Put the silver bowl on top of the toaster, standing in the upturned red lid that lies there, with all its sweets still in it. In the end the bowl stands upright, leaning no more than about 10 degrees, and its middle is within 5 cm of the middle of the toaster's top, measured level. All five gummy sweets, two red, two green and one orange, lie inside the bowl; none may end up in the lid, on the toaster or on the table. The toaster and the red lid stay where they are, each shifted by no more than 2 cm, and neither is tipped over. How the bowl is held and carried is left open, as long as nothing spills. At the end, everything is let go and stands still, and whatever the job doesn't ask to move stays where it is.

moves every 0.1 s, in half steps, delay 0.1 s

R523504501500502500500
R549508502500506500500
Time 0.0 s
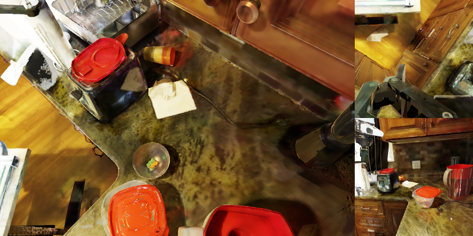C564 R386621292482594528505472596083e283558242

R576514504498516499500
R595518504496528499500
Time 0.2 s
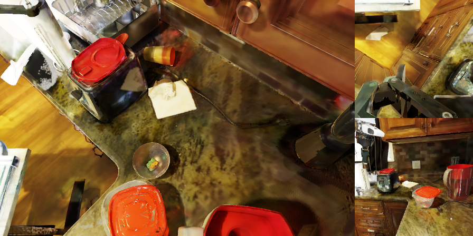C564 R389622292483594528506472596083e284557243

R592518500496530500500
R594520501494538500500
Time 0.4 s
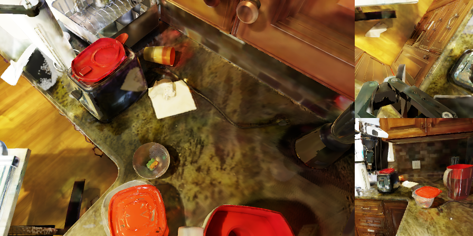C564 R395624293486595529511472595083e288555244

R597520505493542497500
R580516504493538497500
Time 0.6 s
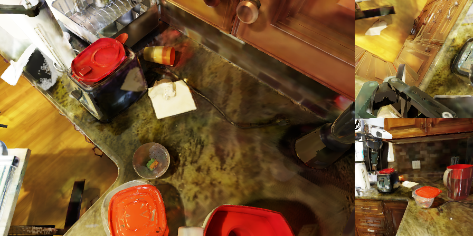C564 R401625293489595529519473594083e292553246

R579520506494540498500
R584522506494544498500
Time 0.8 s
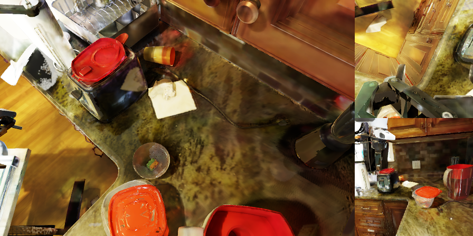C564 R407627293492596528527475593083e296551248

R571520505496536499500
R576524504496538499490
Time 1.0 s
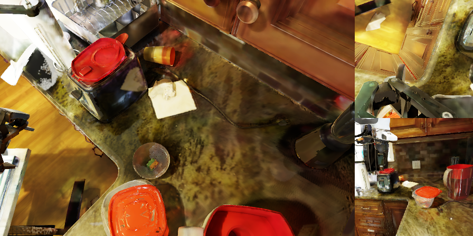C564 R413629293496596527536476590083e299550249

R584528506494542498490
R571524505496538499494
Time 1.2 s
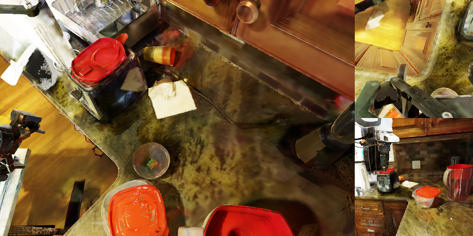C564 R418631293499596526543477587076e302549251

R576530504496540499493
R583536503494544498493
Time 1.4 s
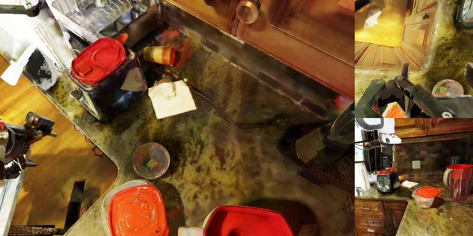C564 R423633294502597525551477583072e306548253

R570530502494538498495
R575536502494538498493
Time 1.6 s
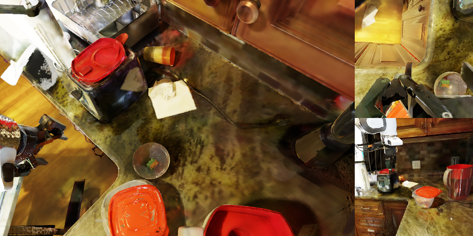C564 R428635294506597524559477577065e309547254

R580540500493542497493
R568534497493536497494
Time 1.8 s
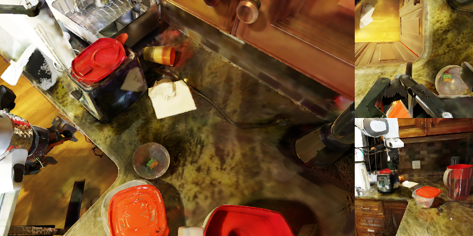C564 R433638294508597523566477572061e313546255

R572540499493538497493
R576546498493542497493
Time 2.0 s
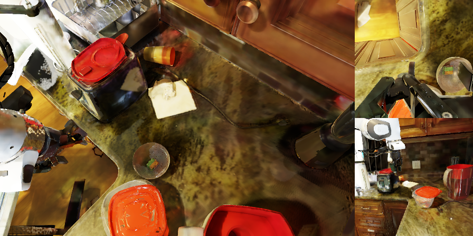C564 R438641295511597521572478566057e317546256

R565538498494536498495
R569546500494538498500
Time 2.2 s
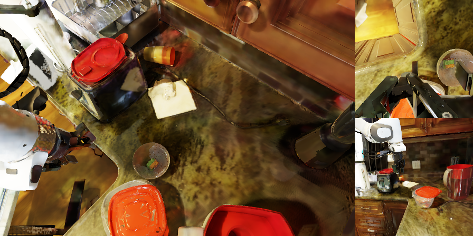C564 R442644295514597518577478559051e322546257

R574552499494542498500
R563544499494536498500
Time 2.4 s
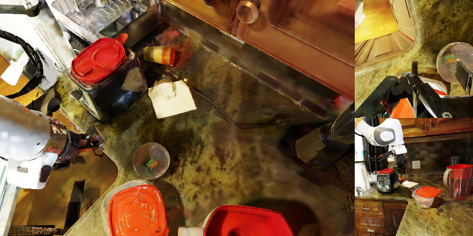C564 R447648295516597515582478553051e327546257

R559548502496530499500
R555544503497526497500
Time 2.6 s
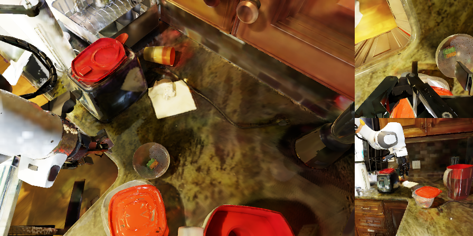C564 R451651295518598512586478546051e332546258

R551542501497524497500
R544538503499520497500
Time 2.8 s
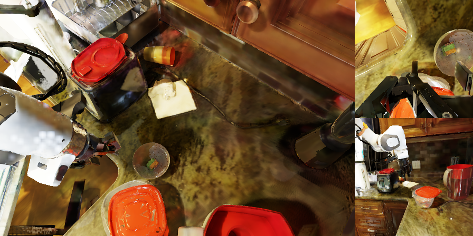C564 R454655295519598510589478541051e336546257

R538530502498516499500
R530520501498512499500
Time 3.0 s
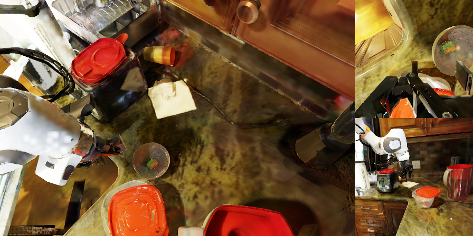C564 R457658295520598509590478537051e340547257

R526514500498508499500
R522512500501506498500
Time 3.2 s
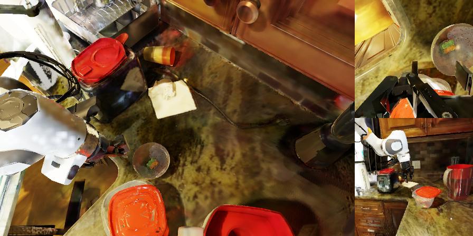C564 R459659295520598508591478535051e343547257

R520514499
R518516499
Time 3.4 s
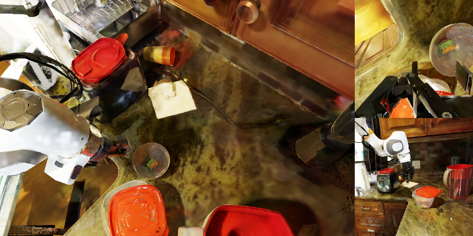C564 R460660296520598508591478534051e344548257

R518516499
R518516499498506499500
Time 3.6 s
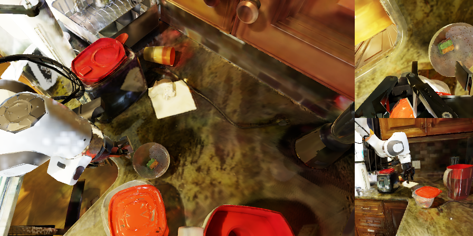C564 R460661296520598509591478534051e346548256

R516512498
R513506499
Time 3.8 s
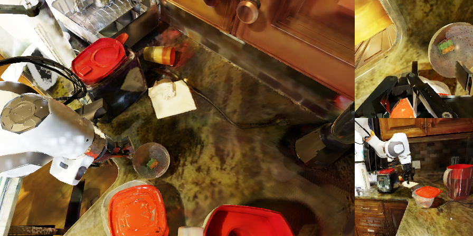C564 R461663296520598508592478534051e347548256

R509502499
R507500499
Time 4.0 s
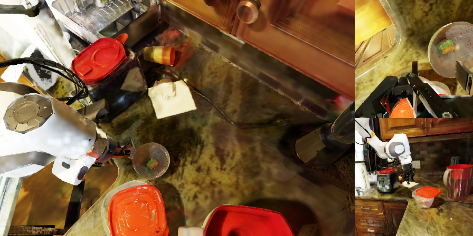C564 R462663296520598508592478533051e348549256

R505500498
R506500496
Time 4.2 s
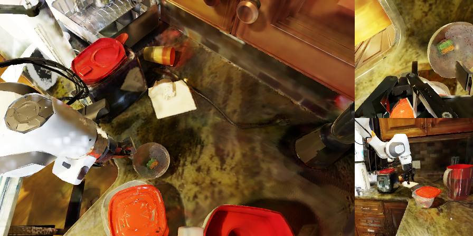C564 R462663296520598508592478533051e348549256

R505500498
R503500497
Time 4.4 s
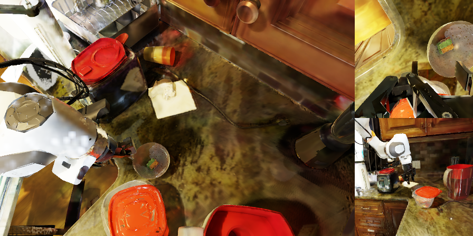C564 R462663296521598508592478532051e348549256

hold
hold
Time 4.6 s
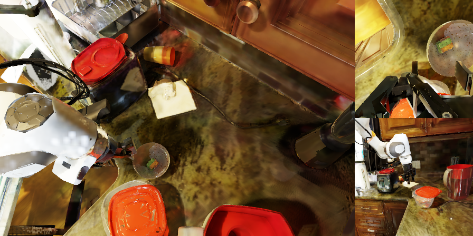C564 R462663296521598507592478532051e348549256

hold
hold
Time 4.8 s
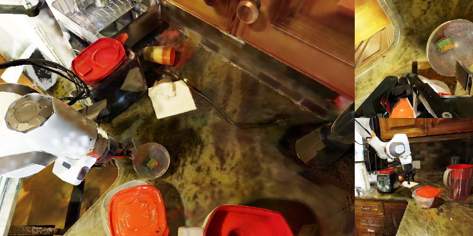C564 R463663295521598507592478532051e348549256

R504522506
R507542509
R512568513
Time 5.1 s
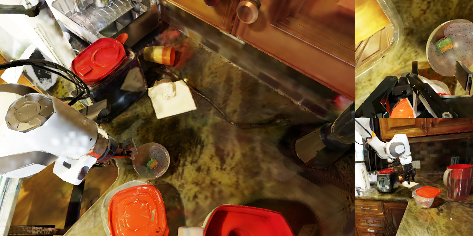C564 R463664296521597507592478532051e349549256

R514580514
R514580514
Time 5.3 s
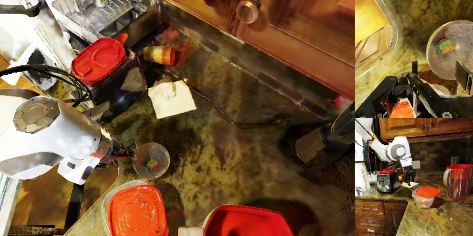C564 R464668296522597507592477532051e352550255

R509556510
R510544506
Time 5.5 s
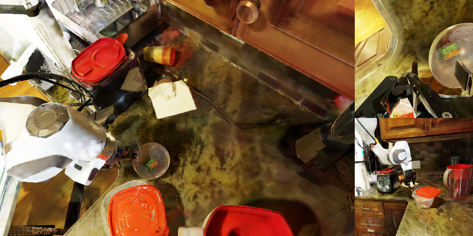C564 R464674297521597507592478532051e357552255

R511534504
R510530502
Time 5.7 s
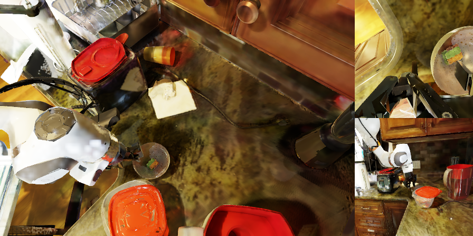C564 R465678298521598508592478532051e360553254

R507530503
R507526503
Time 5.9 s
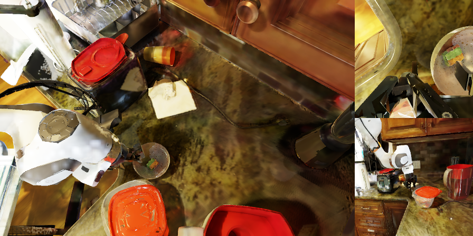C564 R466680298521597508592478532051e362554254

R506524502
R506522500
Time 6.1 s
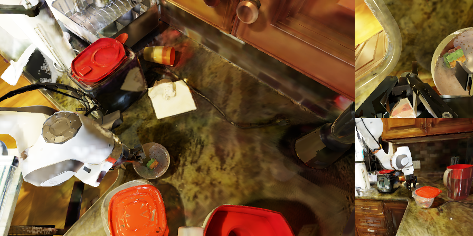C564 R466682298521597508592478532051e363555254

R506520500
R504520500
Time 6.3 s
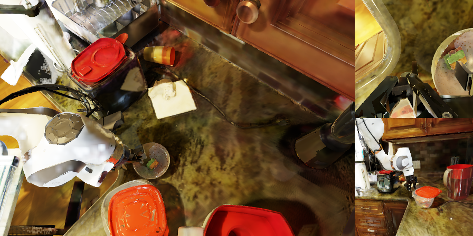C564 R467683298521597508592478532051e365556254

R504516500498500499460
R502510501498500499460
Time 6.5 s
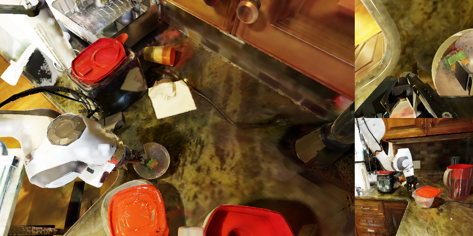C564 R467685298521597508592478532049e366556253

R500506500498500499460
R501502498498500499462
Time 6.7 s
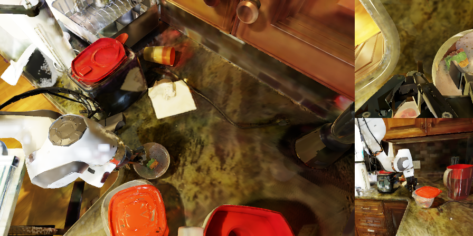C564 R467685299521597508592478532033e366556253

R499502497498500499471
R499502497498500499480
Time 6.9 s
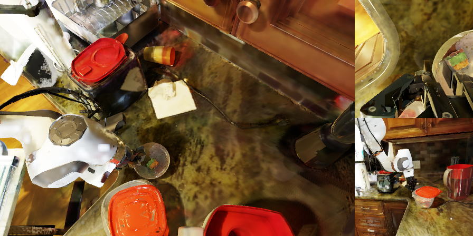C564 R467685299521597508592477532015e366557254

R499502497498500499489
R498500499498500499494
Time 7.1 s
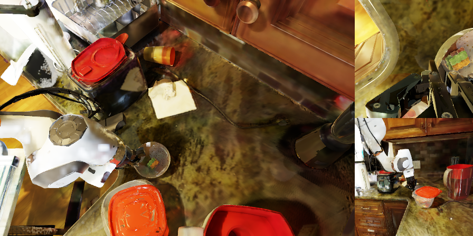C564 R467685299521597508592477532006e367557254

R496500499499500502494
R496500499499500502494
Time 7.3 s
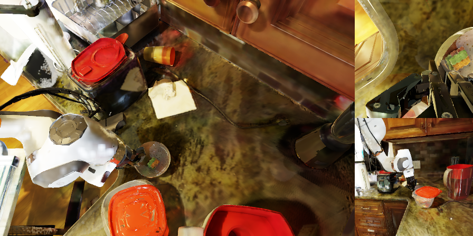C564 R468685299522597508592477532005e367557254

R495500496
R495500496
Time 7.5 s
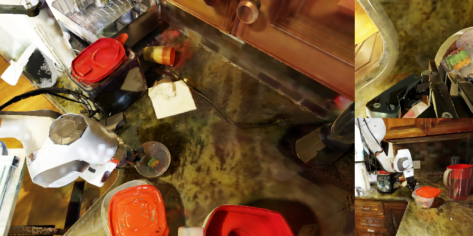C564 R468685299522597507592477532005e367557254

R494500498
R494500498
R494500498
R494500498
R494500498
R494500498
R494500498
R494500498
R496500499
R496500499
hold
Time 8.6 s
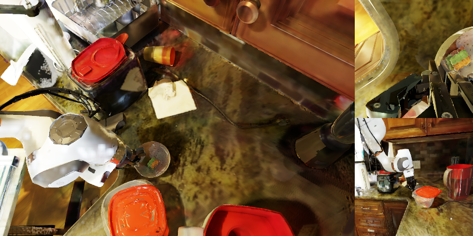C564 R467685298521597507592478532005e366557254

hold
hold
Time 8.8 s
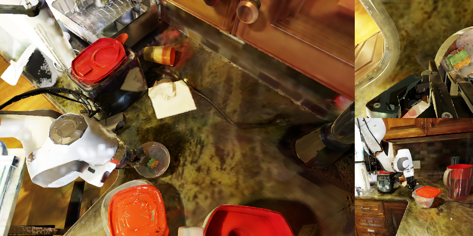C564 R467685298521598507592478531005e366556254

hold
R499482502
R499464504
R496428509501494498494
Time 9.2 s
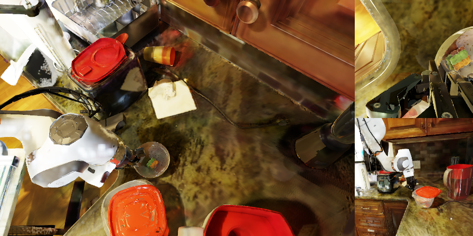C564 R467685298520598507593479531005e366556254

R500394517501490496494
R498358527500480496494
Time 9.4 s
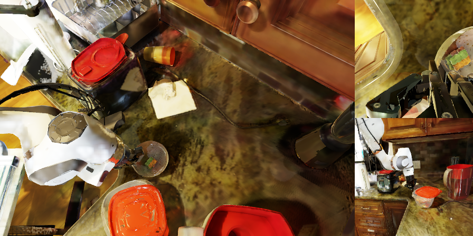C564 R466682299519598508592480532005e364555255

R496334531500470496494
R492326542500464494494
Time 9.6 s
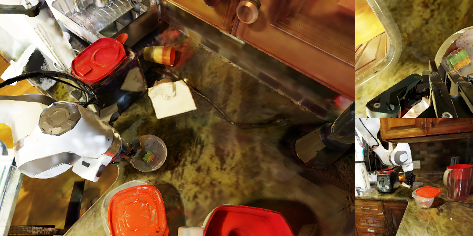C564 R465673301518598509591480537005e358553255

R487328549500460494494
R483338560500458494494
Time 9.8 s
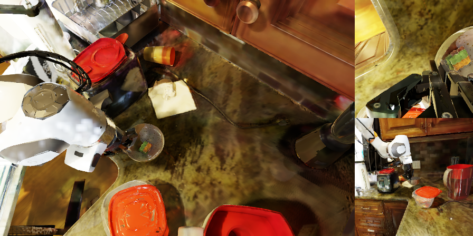C564 R463661305517598511587480545005e351550257

R479348569500456494494
R477362585500456496494
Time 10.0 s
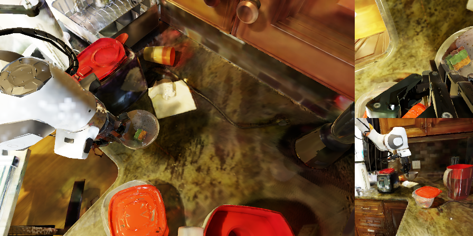C564 R461649309516598512581479555005e345548258

R474370597501456496494
R477396596501460496494
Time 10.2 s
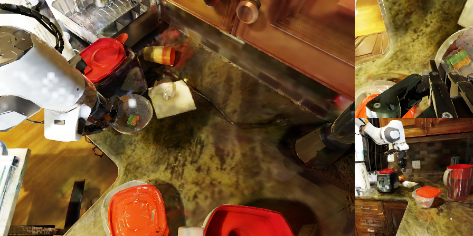C564 R457640315515598514574480564005e341547259

R483416590501466496494
R487432581501470496494
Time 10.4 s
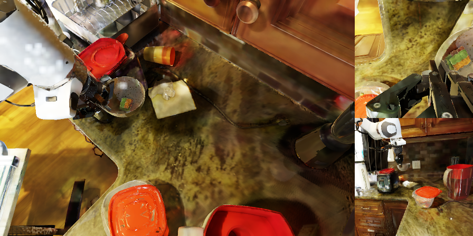C564 R453632323513598515567480571005e339547260

R497450561503478497494
R498458564503480497494
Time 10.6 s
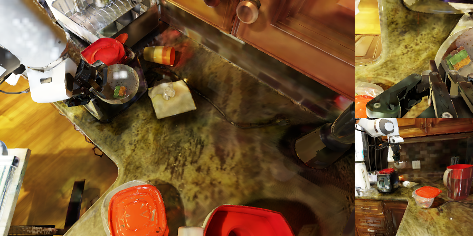C564 R450628329512598516561480576005e338547260

R498464570503478497494
R493464583503476497494
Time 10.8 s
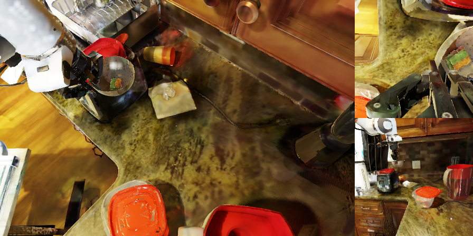C564 R448626333511598516557480580005e338547261

R499470573503480497494
R500476575503480497494
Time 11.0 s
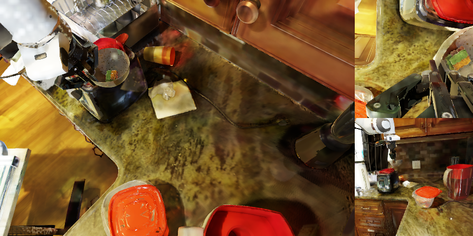C564 R445624339510598517552480583005e338547261

R501484578503480497494
R500488586503478497494
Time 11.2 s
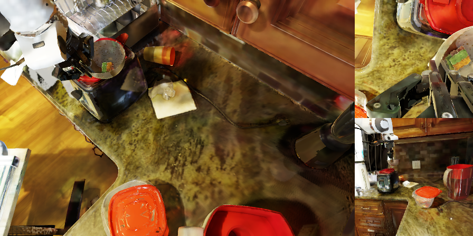C564 R442623344509598518548479585005e339547262

R505490573501482496494
R509494568501484496494
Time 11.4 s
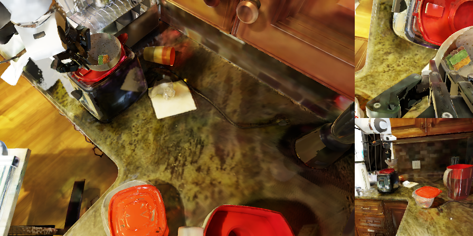C564 R439622350507598520543479588005e341548262

R512498561502488494494
R514500555502492494494
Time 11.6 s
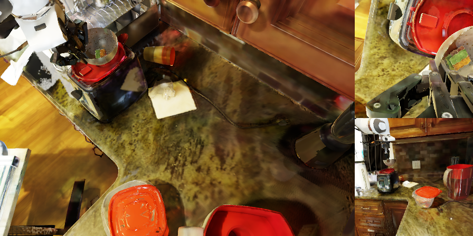C564 R437623355506598520539479590005e342548263

R519500551500494494494
R523498546500496494494
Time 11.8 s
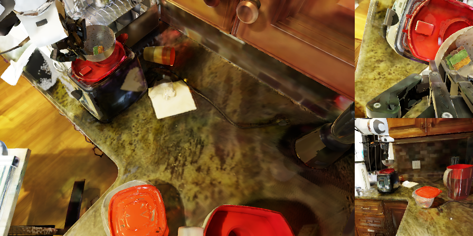C564 R435624358505598520536479591005e344549264

R526494536502500494494
R528494533502502494494
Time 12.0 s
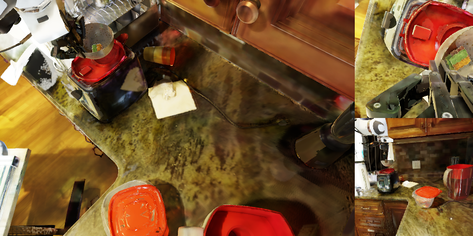C564 R434624361505598520534480592005e345549264

R529496529502506494494
R529496529503506493494
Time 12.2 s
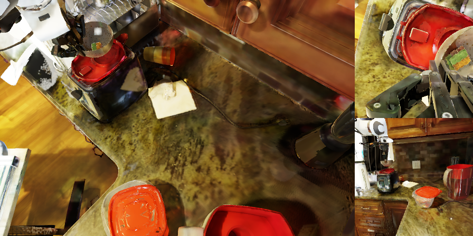C564 R434625362504598520533480592005e346549265

R527496528503506493494
R527496530503506493494
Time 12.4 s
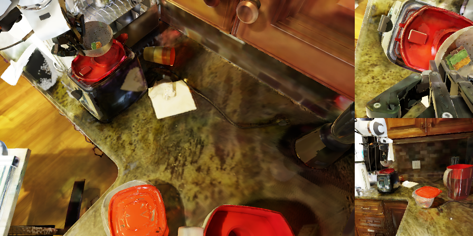C564 R433625363504598520532480592005e346550265

R529496529503508493494
R533494526503508493494
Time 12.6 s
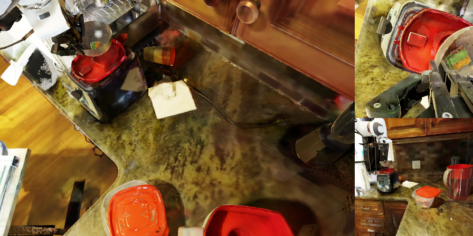C564 R432626364504598520532480593005e347550265

R536492523503508493494
R538490519504508491494
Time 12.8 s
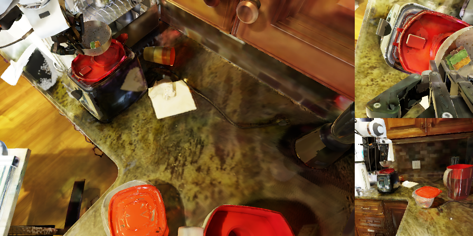C564 R432626365504598519532481593005e347550265

R536490517504508491494
R537490515503506493494
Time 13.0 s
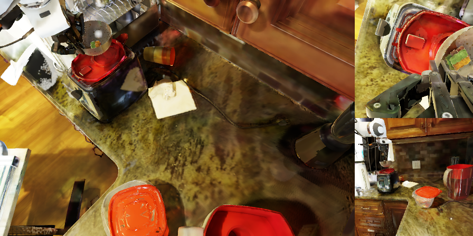C564 R432626365504598519532481593005e348550266

R536490517505506493494
R533492515505506493494
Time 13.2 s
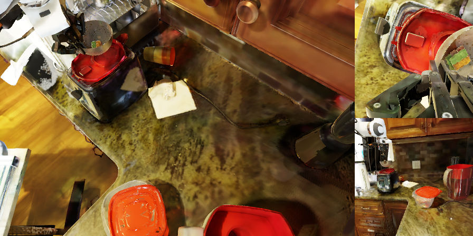C564 R433626366505598519533480592005e348550266

R523496513504504495494
R512498507
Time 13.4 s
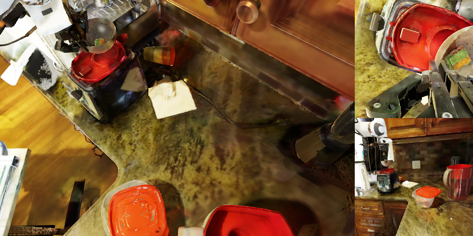C564 R436625367507598520534479592005e349551266

R503500503
hold
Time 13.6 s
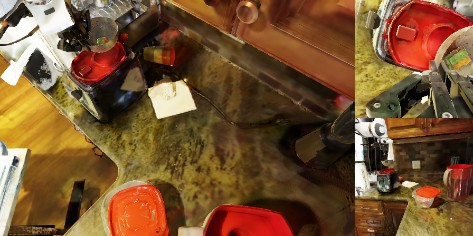C564 R437625368508597521534478591005e350551266

hold
R497498497
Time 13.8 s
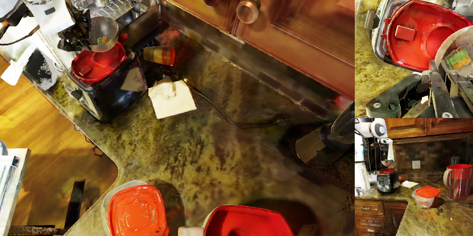C564 R437625368508597521534478591005e350551266

R498498495
R498498495
R498498495
R498498495
R498498495
R498498495
R491516496
R484534498
R483550500
R483554500
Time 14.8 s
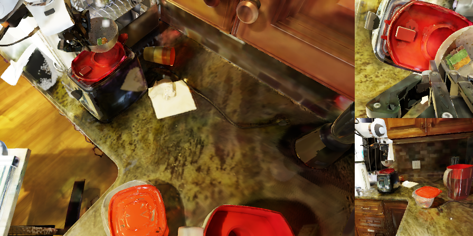C564 R436627368508597521534478591005e350551266

R486548499
R489534500
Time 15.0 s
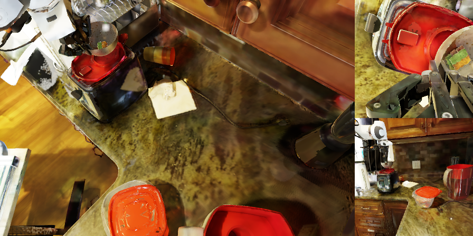C564 R435630368508598521534478591005e350551266

R494528500
R496524500
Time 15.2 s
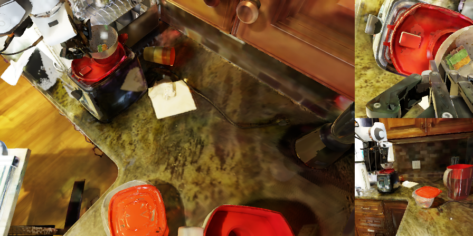C564 R435633368508598521534478591005e350551266

R496524500
R497526501
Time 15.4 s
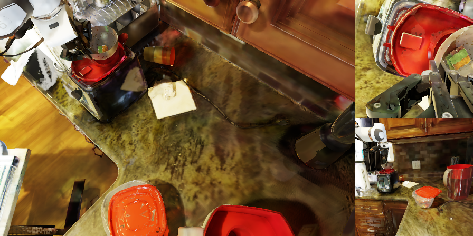C564 R435634368508597521534478591005e350551266

R497526501
R499528502
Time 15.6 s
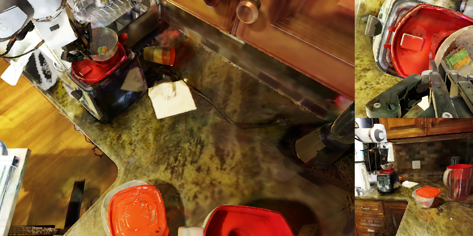C564 R434635368508597521534478591005e350551266

R499522502
R499518504
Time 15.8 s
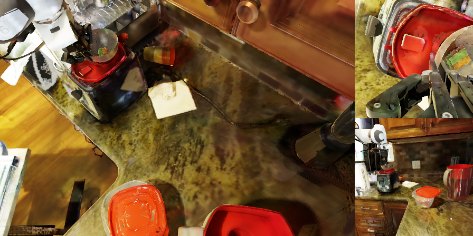C564 R434636367508597521534478591005e350551266

R500514504
R500512504
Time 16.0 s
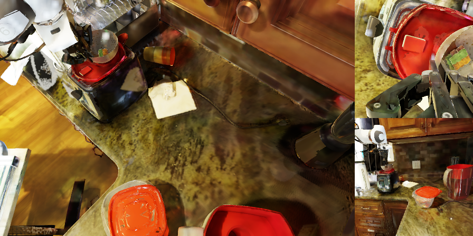C564 R434637367508598521534478591005e350551266

R500510504
R500510504
R500510504
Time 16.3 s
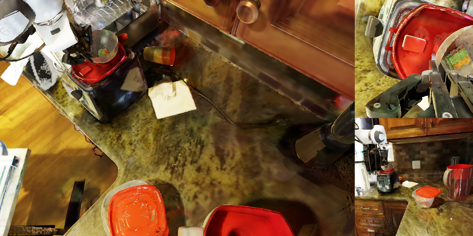C564 R434637367508597521534478591005e350551266

R501508503
R502504501
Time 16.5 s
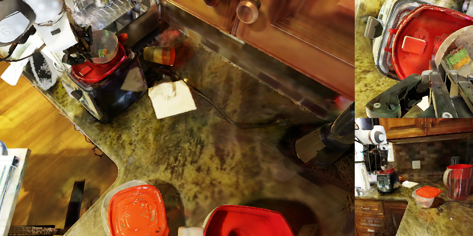C564 R434638368508597521534478591005e350551266

hold
hold
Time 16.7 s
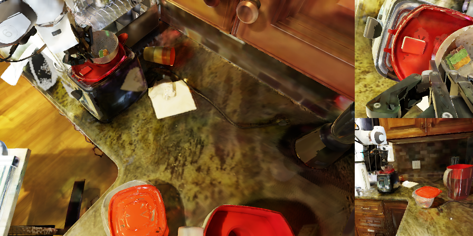C564 R434638368508597521534478591005e351551266

hold
R500500500500500500536
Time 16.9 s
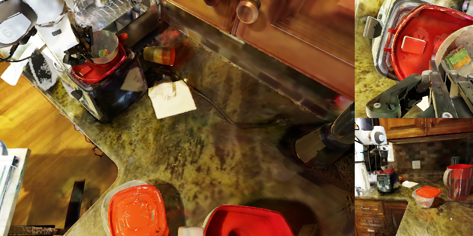C564 R434638368508597521534478591005e351551266

R500500500500500500536
R500500500500500500534
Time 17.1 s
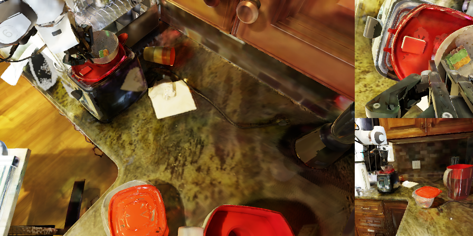C564 R434638368508597521534478591011e351551266

R500500500500500500525
R500500500500500500516
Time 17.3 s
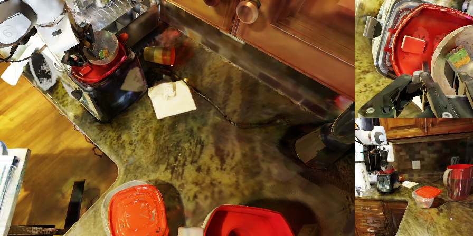C564 R434638368508597521534478591029e351551266

R500500500500500500508
hold
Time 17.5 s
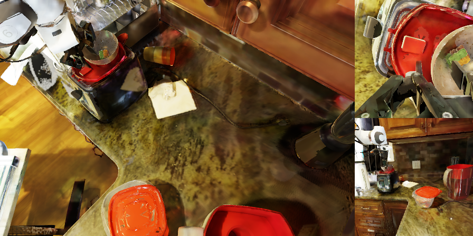C564 R434638368508597521534478591041e351551266

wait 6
R499482497
R497464492
R493430484
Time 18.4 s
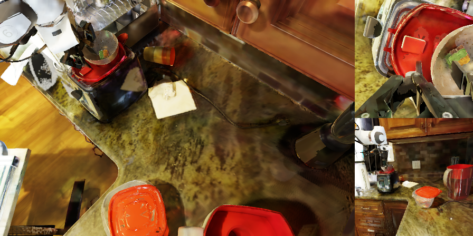C564 R434638368508597521534477591041e350551266

R488402476
R482384469
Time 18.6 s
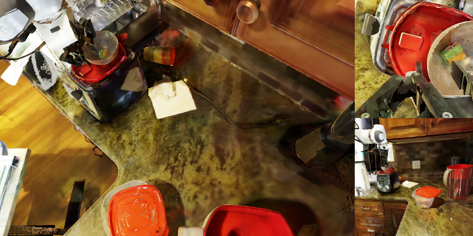C564 R435634368510597521535476591041e349551266

R477378467
R476398469500496506500
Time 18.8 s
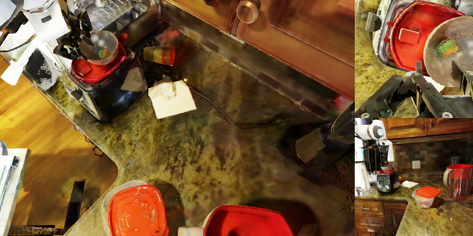C564 R435626366511597521536476590041e346550265

R478420474500494506500
R482454480499494508500
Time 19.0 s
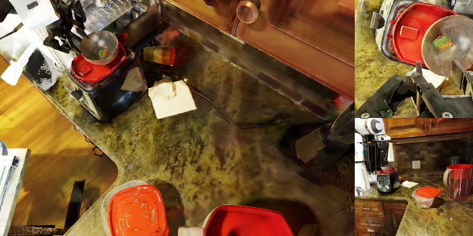C564 R434618365511597521536476590041e343549265

R484478485499494508500
R487492488499494508500
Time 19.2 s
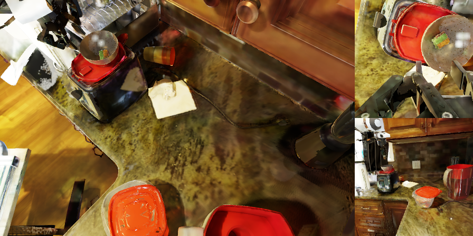C564 R434615364512597521536476590041e342548264

R487496490501494509500
R488494491501494507500
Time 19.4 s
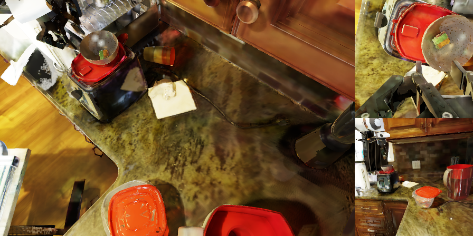C564 R434615364512597520536477590041e342548264

R488494493501494507500
R490494492500494506500
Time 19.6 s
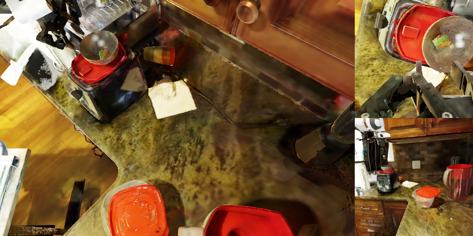C564 R433615364510597521536477590041e342548264

R491494494
R494494498
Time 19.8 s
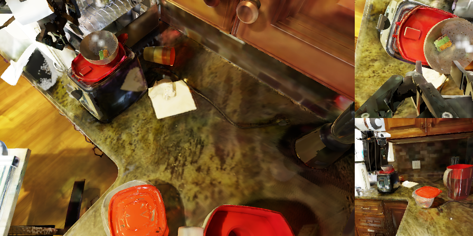C564 R433615363508597521535478591041e342548264

R496496500
hold
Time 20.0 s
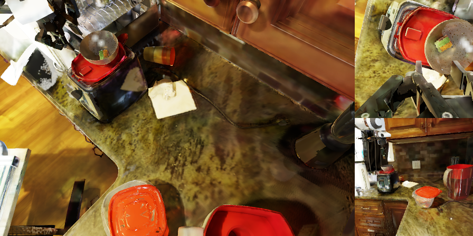C564 R432614363507598521534478591041e342548264

hold
hold
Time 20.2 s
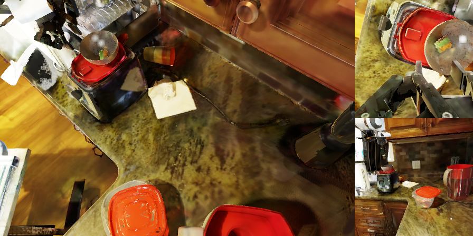C564 R432614363507598521534478591041e342548264

hold
hold
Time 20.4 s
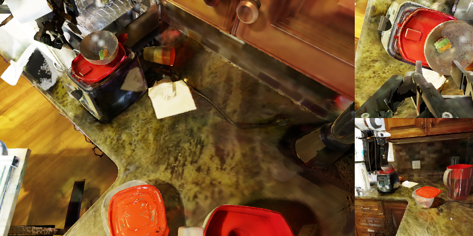C564 R432614363507598521534478591041e342548264

hold
hold
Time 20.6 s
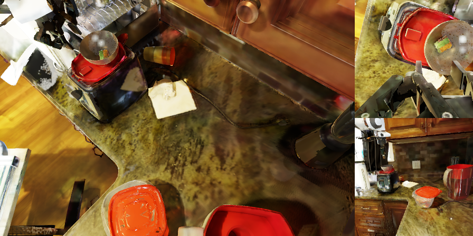C564 R432614363507598521534478591041e342548264

hold
hold
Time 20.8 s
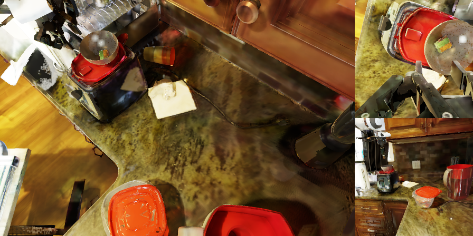C564 R432614363507598521534478591041e342548264

hold
hold
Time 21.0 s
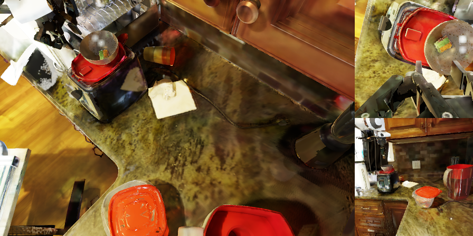C564 R432614363507598521534478591041e342548264

hold
hold
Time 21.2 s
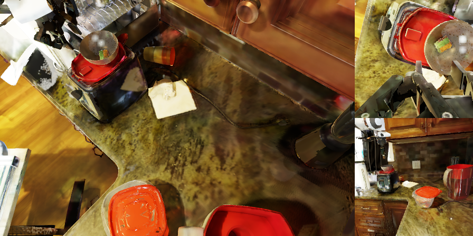C564 R432614363507598521534478591041e342548264

hold
hold
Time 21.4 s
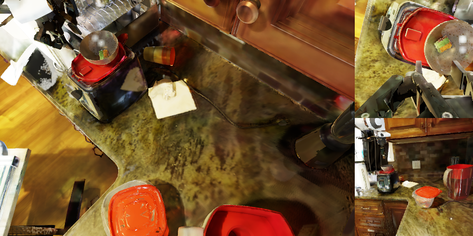C564 R432614363507598521534478591041e342548264

done
